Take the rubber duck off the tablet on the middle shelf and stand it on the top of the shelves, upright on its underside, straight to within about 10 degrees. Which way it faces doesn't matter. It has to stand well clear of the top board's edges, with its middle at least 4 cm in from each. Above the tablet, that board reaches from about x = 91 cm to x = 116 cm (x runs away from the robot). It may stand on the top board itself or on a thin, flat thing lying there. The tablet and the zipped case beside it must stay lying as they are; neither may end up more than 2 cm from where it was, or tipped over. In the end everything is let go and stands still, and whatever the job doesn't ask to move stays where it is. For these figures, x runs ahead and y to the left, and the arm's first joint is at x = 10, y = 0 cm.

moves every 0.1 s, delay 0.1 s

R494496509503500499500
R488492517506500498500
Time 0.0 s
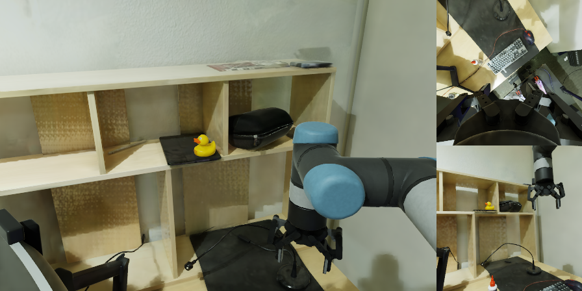C523 R545627382501600499593499464085

R475483536512501495500
R464475552517501493500
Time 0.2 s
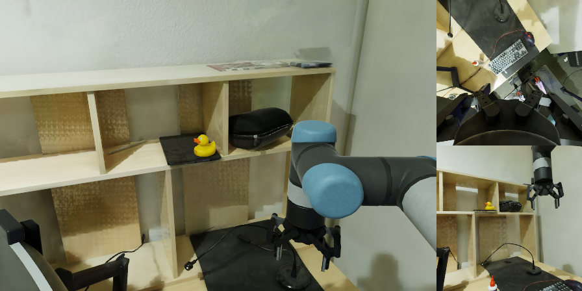C523 R544626384501600501593499464085

R453468567522502490500
R445463578526502489500
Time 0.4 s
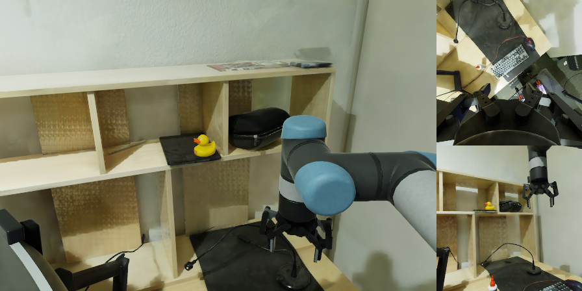C523 R541623390504600508593499464085

R440461584528502488500
R436460588529502488500
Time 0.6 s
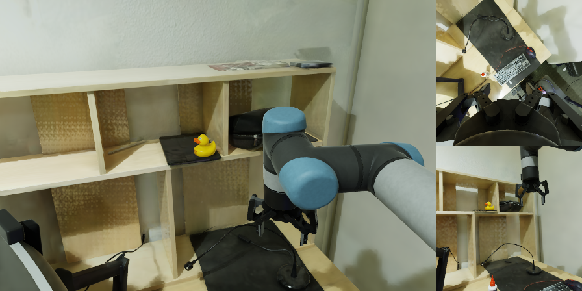C523 R535619399509598518593498463085

R434461590530502488500
R433462591531503487500
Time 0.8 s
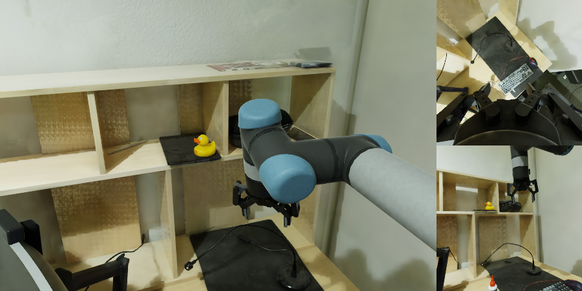C523 R526613412516593532592498462085

R432465592531503487500
R432467592531503487500
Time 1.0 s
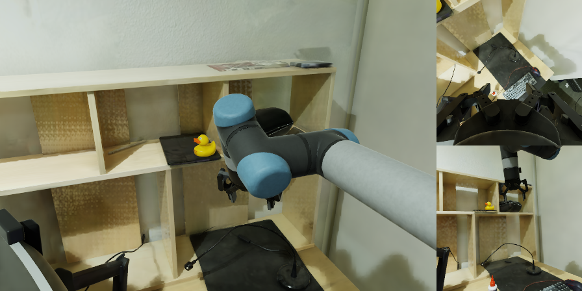C523 R518608423521587544592498460085

R431470593532502487500
R431473593532502487500
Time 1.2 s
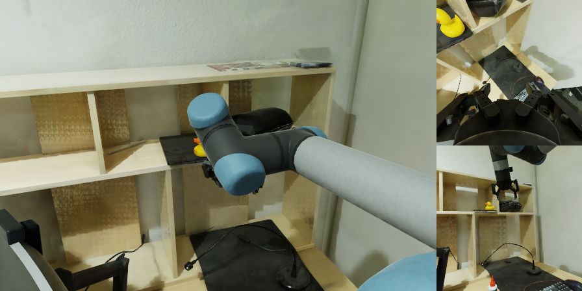C523 R512605432525582552591498459085

R431477593532502487500
R431481593532503487500
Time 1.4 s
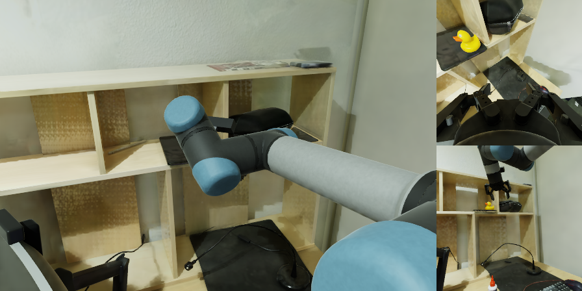C523 R502600446531570564591498458085

R434486589530503487500
R437490584529503487500
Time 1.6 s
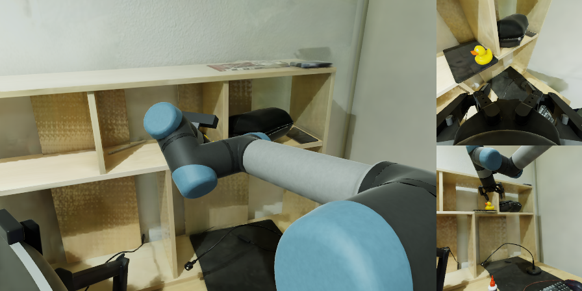C523 R496598455534562571590499457085

R448495569524502489500
R458498554519502491500
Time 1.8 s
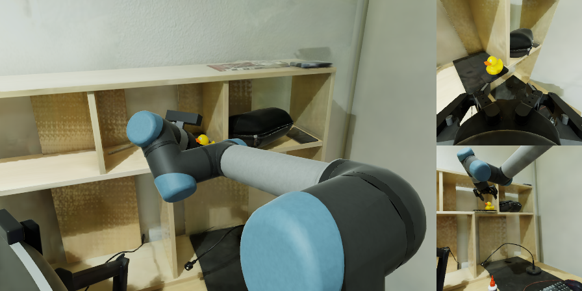C523 R489596466538551577590500456085

R472501535512501494500
R483502521507501497500
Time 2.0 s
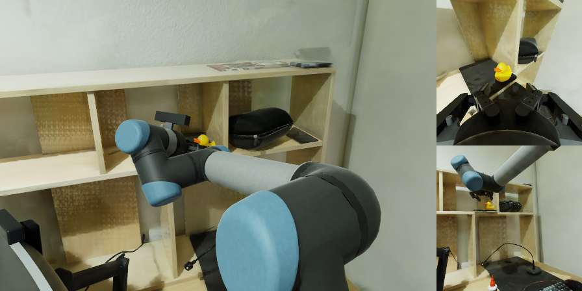C523 R482596474541541582589500455085

R490503511503500498500
R495503505
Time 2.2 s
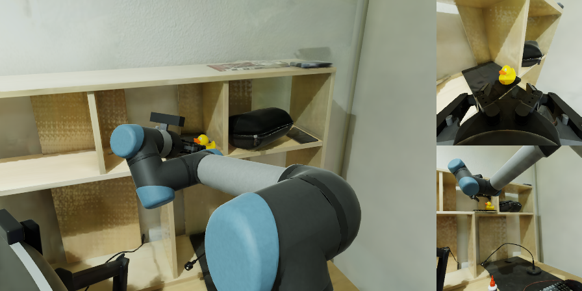C523 R481596476541538582589500455085

R497503502
R498503501
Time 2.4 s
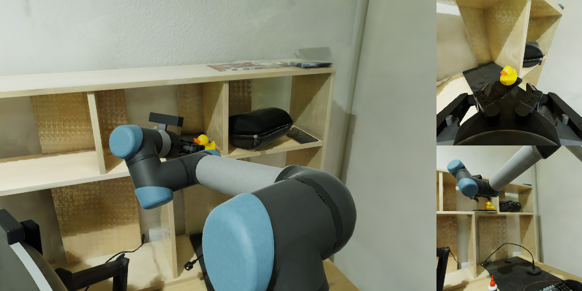C523 R480596477541538583589500455085

R499503500
R499502500
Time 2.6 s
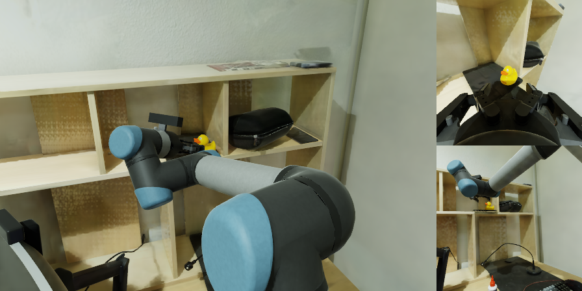C523 R480596477541538583589500455085

hold
hold
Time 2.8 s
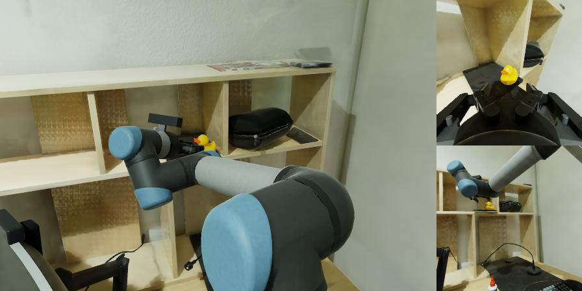C523 R480596477542538583589500455085

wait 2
R505505506
R508511512500499500500
R515519524501497500500
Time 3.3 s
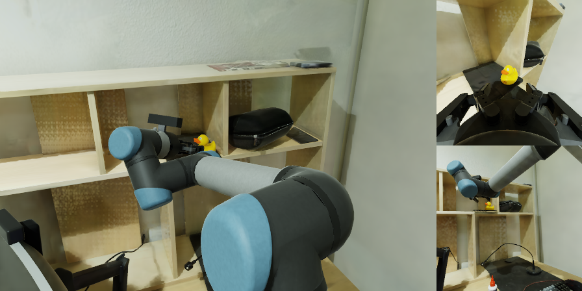C523 R480597477541538583590500455085

R521526534501496500500
R524526541500496500500
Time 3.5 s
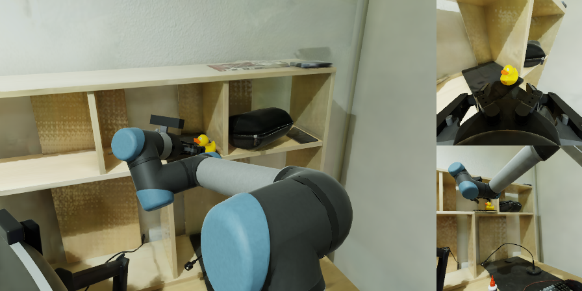C523 R482599480540537584590500457085

R526524546
R524519544
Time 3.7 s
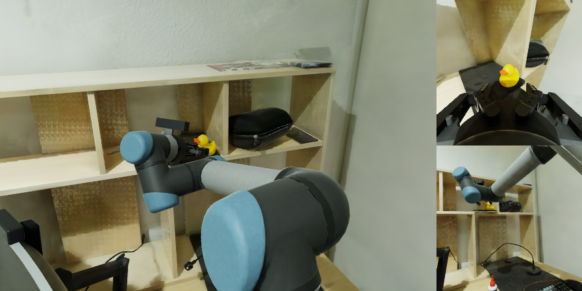C523 R484601484539537584591500458085

R521514541
R518510535
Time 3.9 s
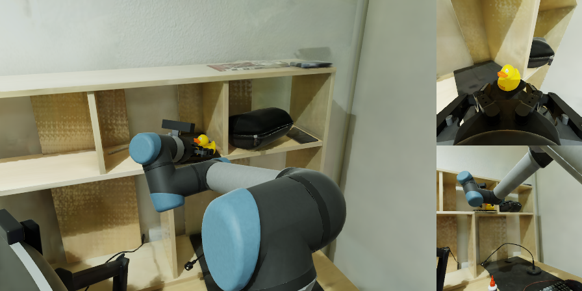C523 R487604490538537584591500459085

R515507530
R511505521
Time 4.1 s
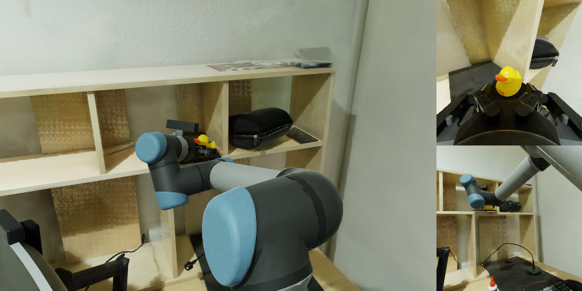C523 R489606494538538584591499459085

R508503514
R505501508
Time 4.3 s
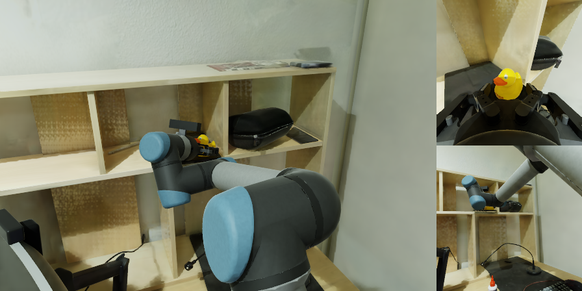C523 R490606496538538584591499459085

R503500505
R502500503
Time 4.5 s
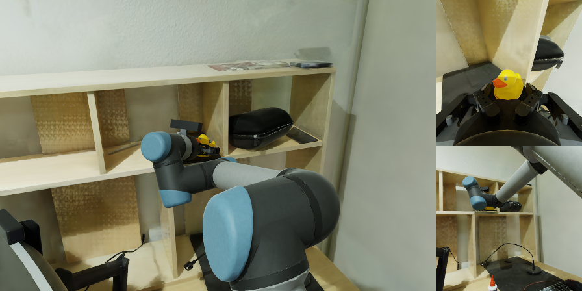C523 R490606497538538584591499459085

R502500502
hold
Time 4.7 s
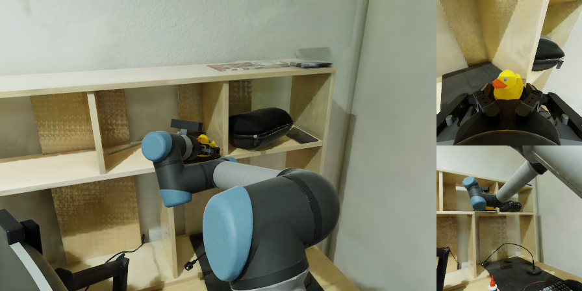C523 R491606498538538584591500459085

hold
hold
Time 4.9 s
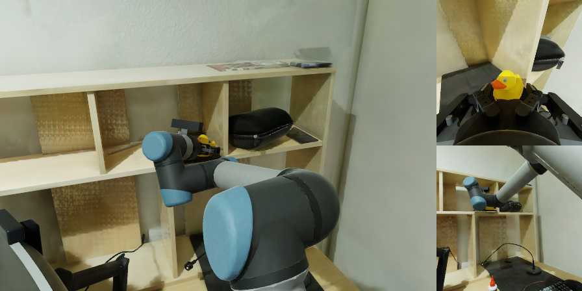C523 R491606498538538584591500459085

hold
hold
R499500499500500500460
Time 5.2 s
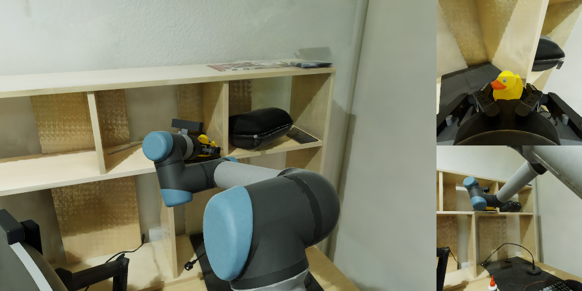C523 R491606498538538584591500459085

R499500499500500500460
R499500499500500500460
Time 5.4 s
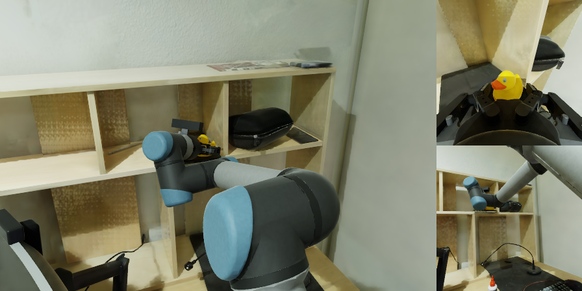C523 R491606498538538584591500459085

hold
R499500499500500500460
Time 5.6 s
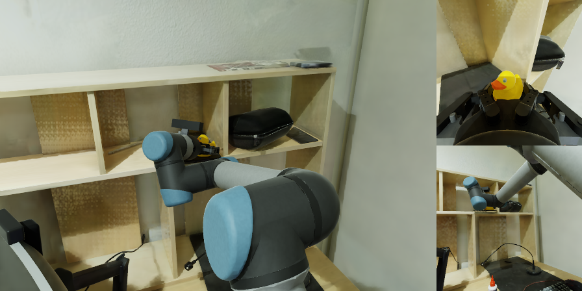C523 R491606498538537584591500459064

R499500499500500500460
R499493497500500500460
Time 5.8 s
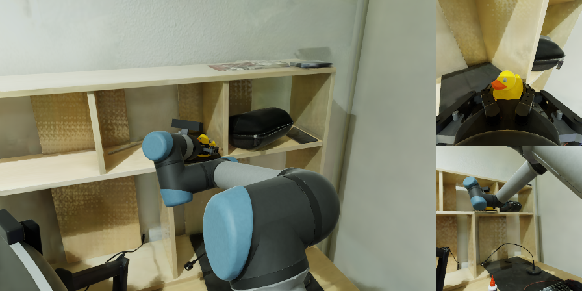C523 R491606498538537584591500459064

R498486496500500500460
R497481494
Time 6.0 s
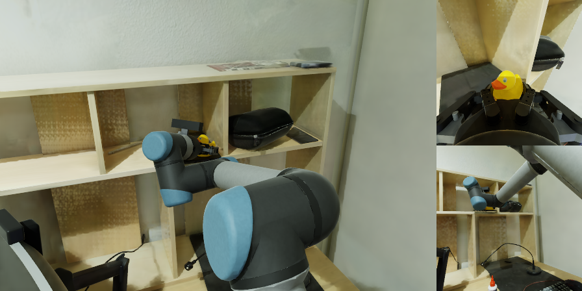C523 R491606498538538584591500459064

R497476493
R498478495
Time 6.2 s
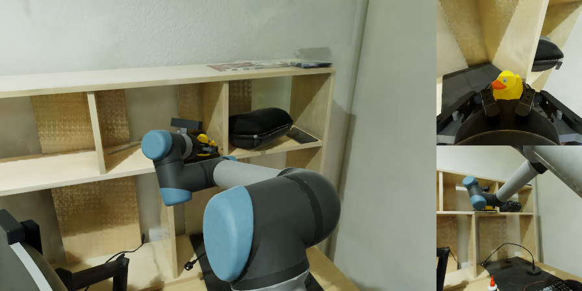C523 R490604497538538584591499459064

R499482496
R500487498
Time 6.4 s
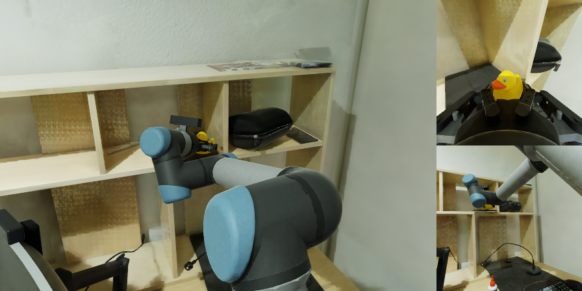C523 R490603496538538584591499459064

R500490498
R500492499
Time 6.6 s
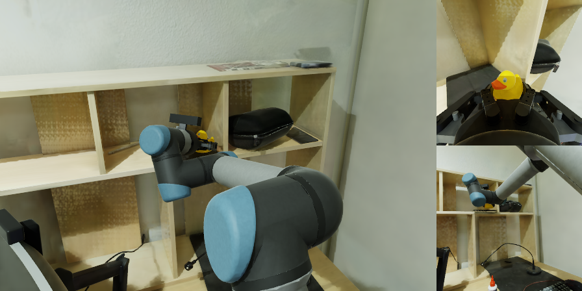C523 R490602496538538584591499459064

R500493499
R500494499
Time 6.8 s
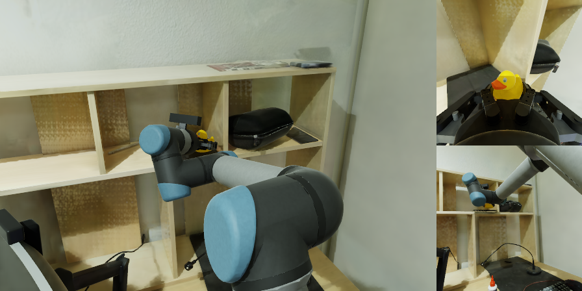C523 R490601496538538584591499459064

R500495500
R500497500
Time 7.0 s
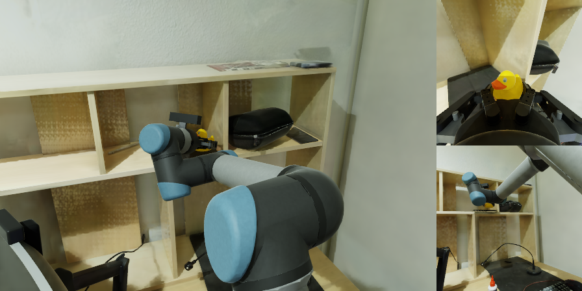C523 R490601496538538584591500459064

hold
hold
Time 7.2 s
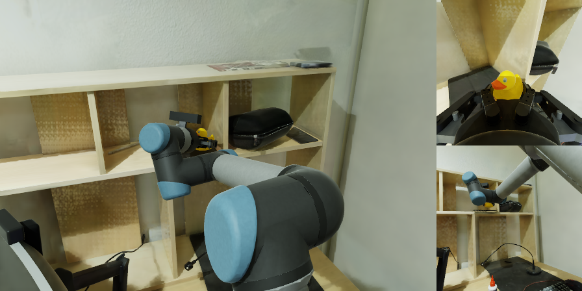C523 R490600496538537585591500459064

hold
hold
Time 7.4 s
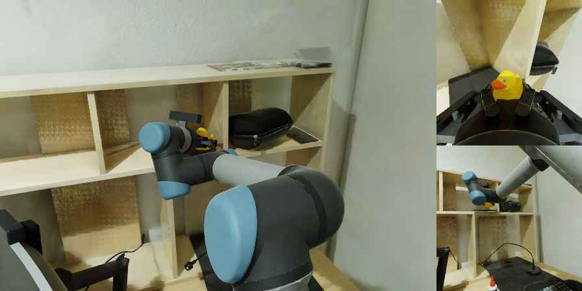C523 R490600496538537585591500459064

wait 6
R502498490500498500490
R504494479500496500490
R507482459500492500490
R509471442500487500490
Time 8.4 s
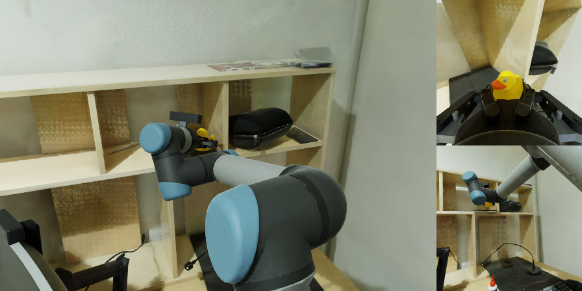C523 R490599494537537585592500460064

R510451434500482500490
R510435431500478500490
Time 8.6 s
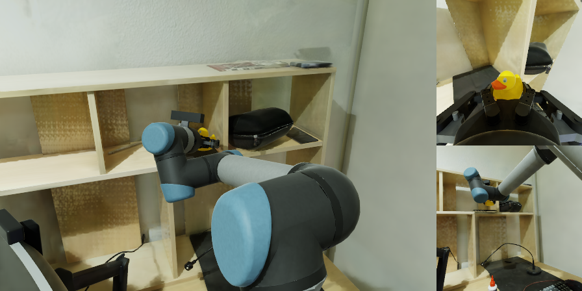C523 R492595486532538587594500466064

R508417443500475500490
R507404456500473500490
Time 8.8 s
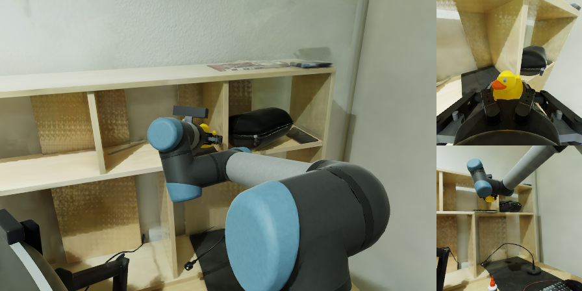C523 R493587478523538590597500475064

R505394471501472500490
R503388483501472500490
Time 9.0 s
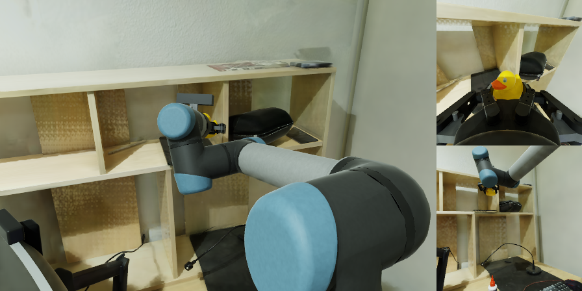C523 R493575473513538592599500486064

R501385494501472500490
R499383501501472500490
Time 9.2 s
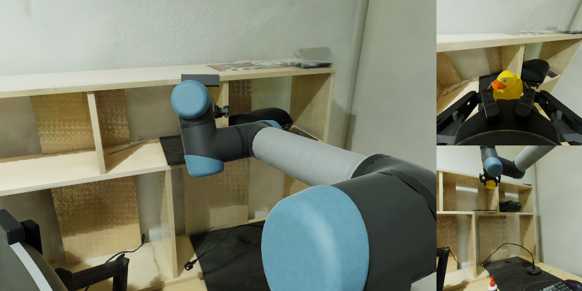C523 R493566472505538592600500495064

R493397521501474500490
R487411539500476500490
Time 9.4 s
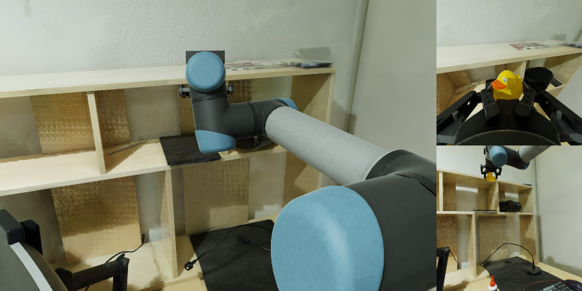C523 R493549473491538592600500509064

R480439557500481500490
R476463571500486500490
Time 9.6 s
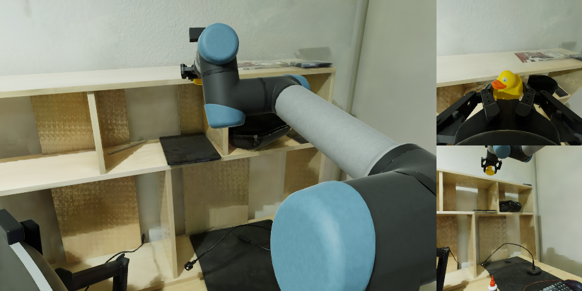C523 R491541476485537591599500517064

R473484580500490500490
R472498584500493500490
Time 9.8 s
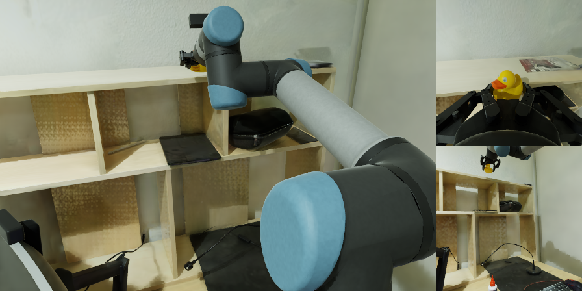C523 R488534486477537590597500524064

R475511576500495500490
R478520566500496500490
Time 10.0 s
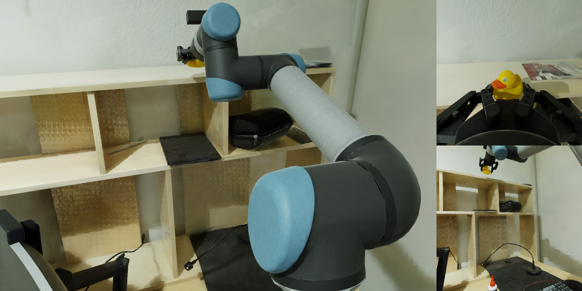C523 R484534496475537589596500527064

R485525548
R490527533
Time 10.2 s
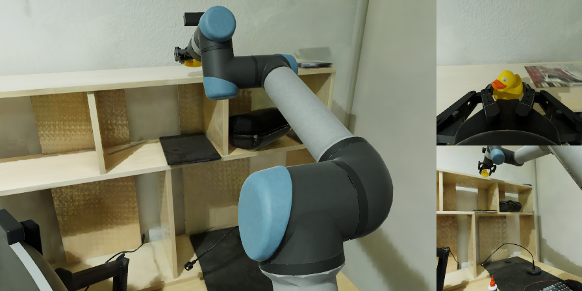C523 R482535502474537589596500528064

R495521520
R498515512
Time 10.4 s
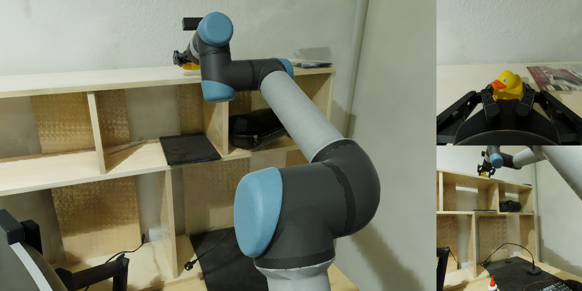C523 R480539507473537589596500529064

R500509507
R500506505
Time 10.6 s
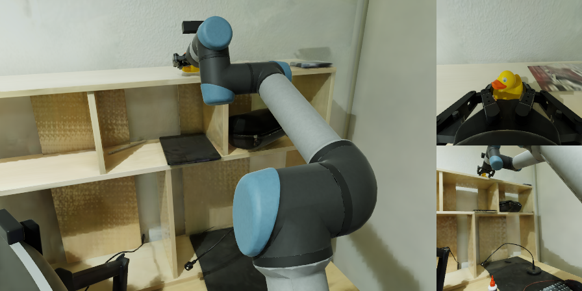C523 R480540508473537589596500529064

R501505503
R501503502
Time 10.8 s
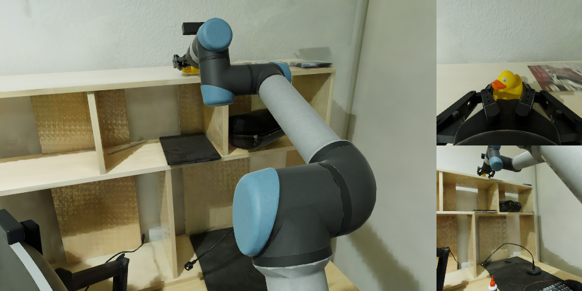C523 R480541508473537589596500529064

hold
hold
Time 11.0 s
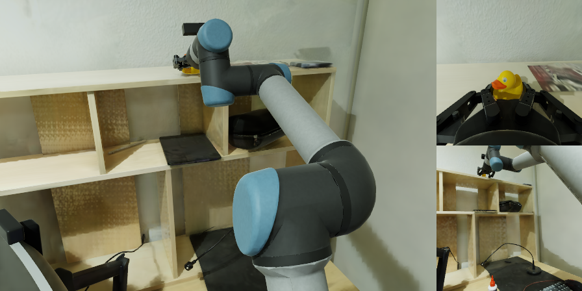C523 R480541508473537589596500529064

hold
hold
R500501500500500500521
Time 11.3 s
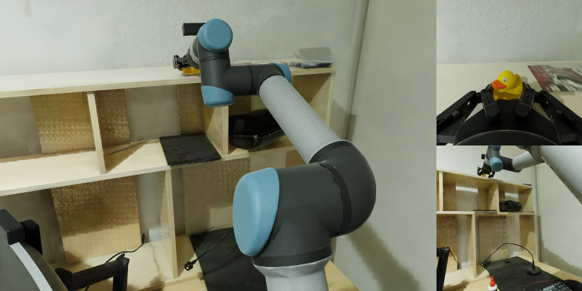C523 R480541508473537589596500529064

R500501500500500500521
R500501500500500500521
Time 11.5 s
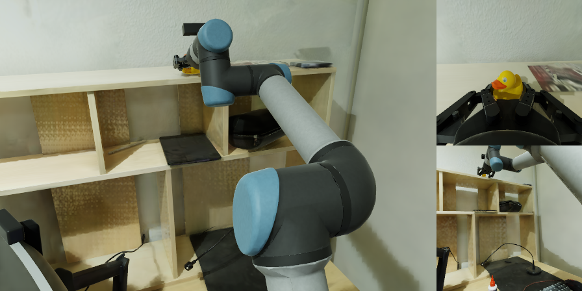C523 R480541508473537589596500529064

R501501499499500500521
R502499493499500500518
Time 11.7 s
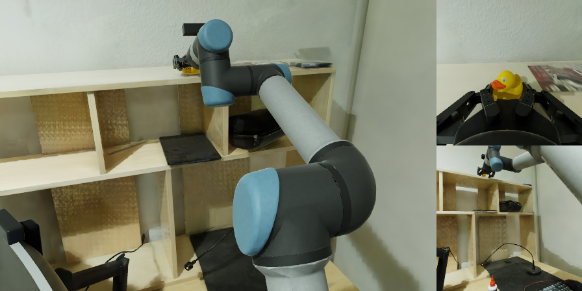C523 R480541509473537589596500529074

R504495487
R508487474
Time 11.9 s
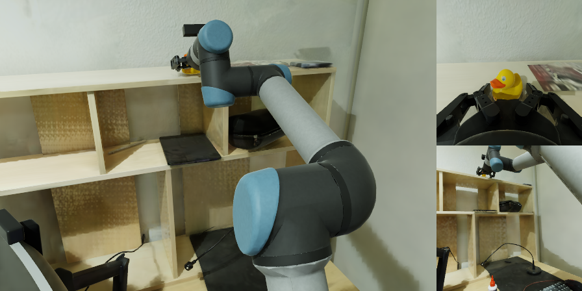C523 R481542508473538588596500529085

R511480462
R515473449
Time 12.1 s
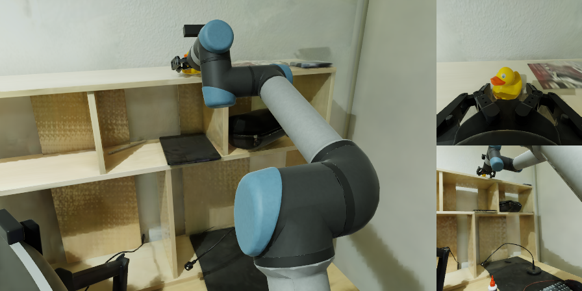C523 R482542506473538588596500529085

R517469440
R518468439
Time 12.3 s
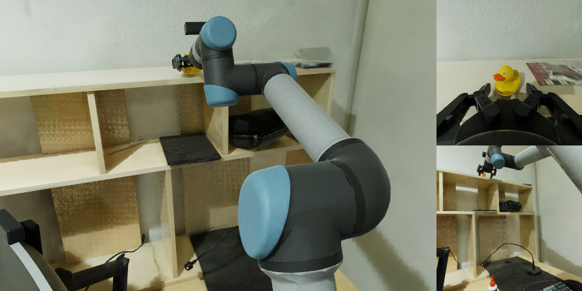C523 R483540502473539588596500529085

R517469441
R514473451
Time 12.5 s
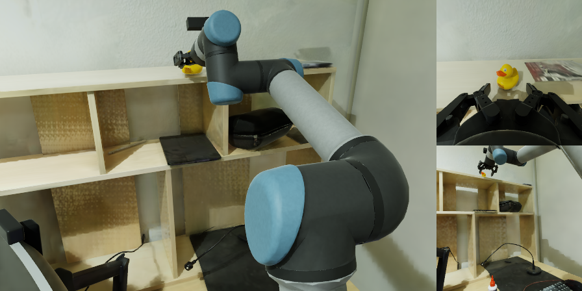C523 R485537495473539588596500529085

R511477460
R508482472
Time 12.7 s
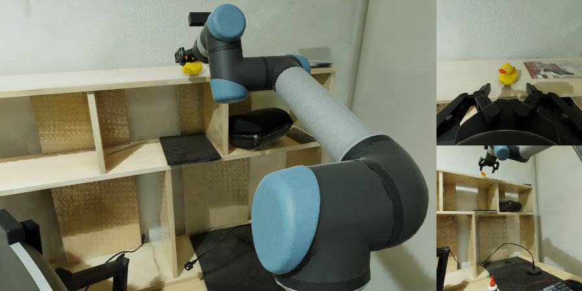C523 R487535489473539588596500529085

R505486481
R503489488
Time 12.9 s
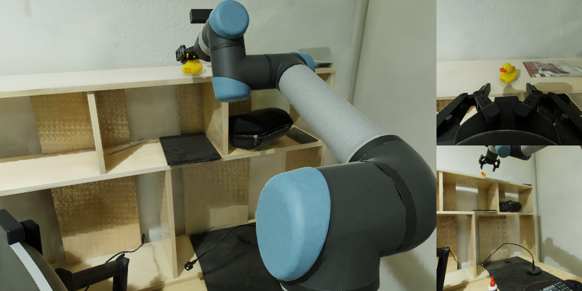C523 R488533486473538588596500529085

R501491492
R501492494
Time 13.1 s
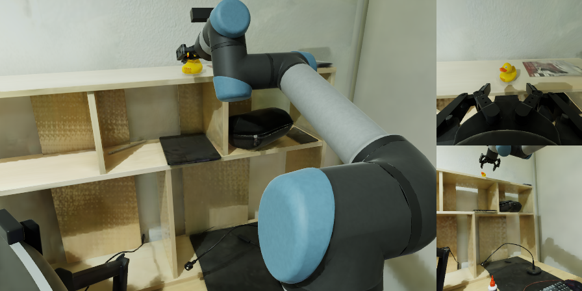C523 R488532484473538588596500529085

R500493495
R500495496
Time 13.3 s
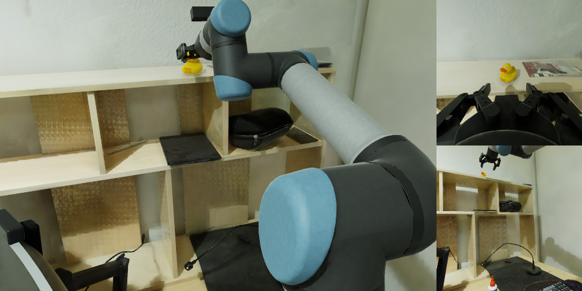C523 R488531483473538588596500529085

R499497498
hold
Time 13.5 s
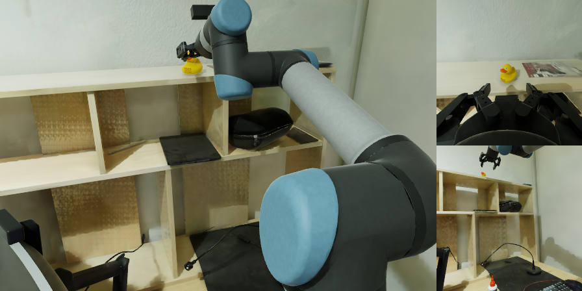C523 R488531483473538589596500529085

hold
hold
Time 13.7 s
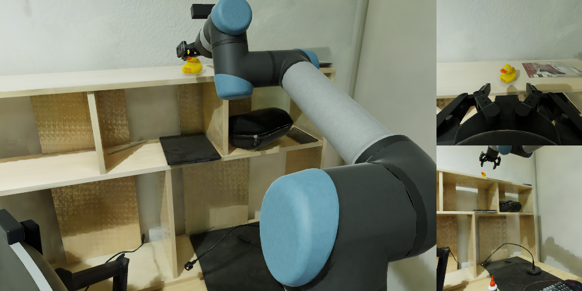C523 R488530483473537589596500529085

hold
hold
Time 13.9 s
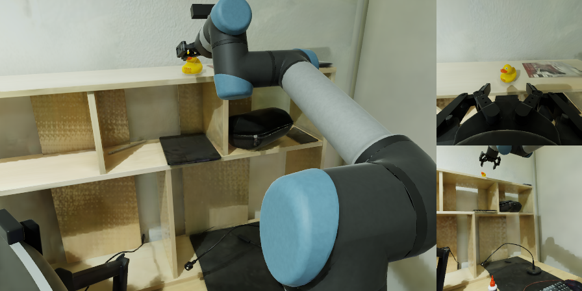C523 R488530483473537589596500529085

hold
hold
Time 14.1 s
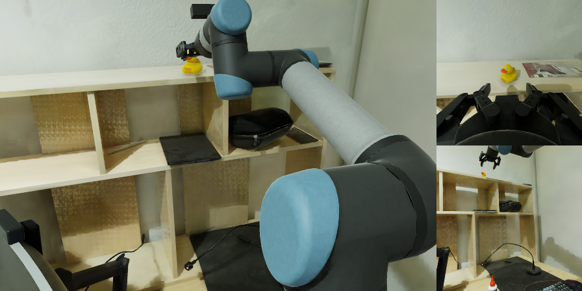C523 R488530483473537589596500529085

hold
hold
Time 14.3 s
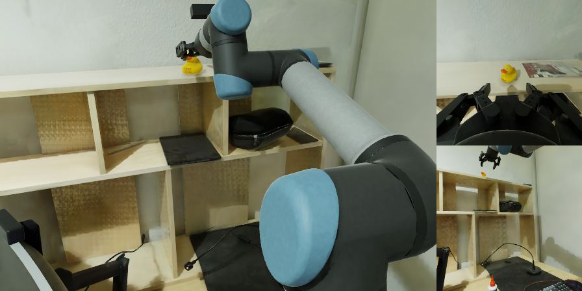C523 R488530483473537589596500529085

hold
hold
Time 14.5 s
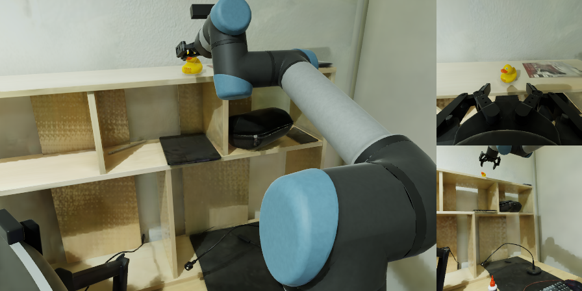C523 R488530483473537589596500529085

hold
hold
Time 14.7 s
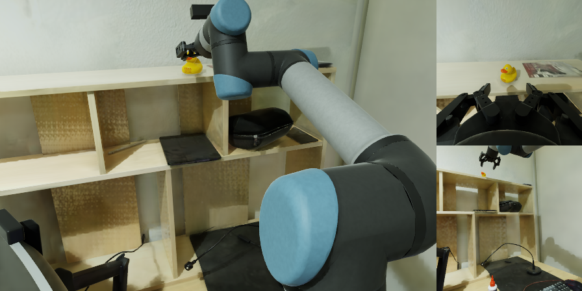C523 R488531483473537589596500529085

done
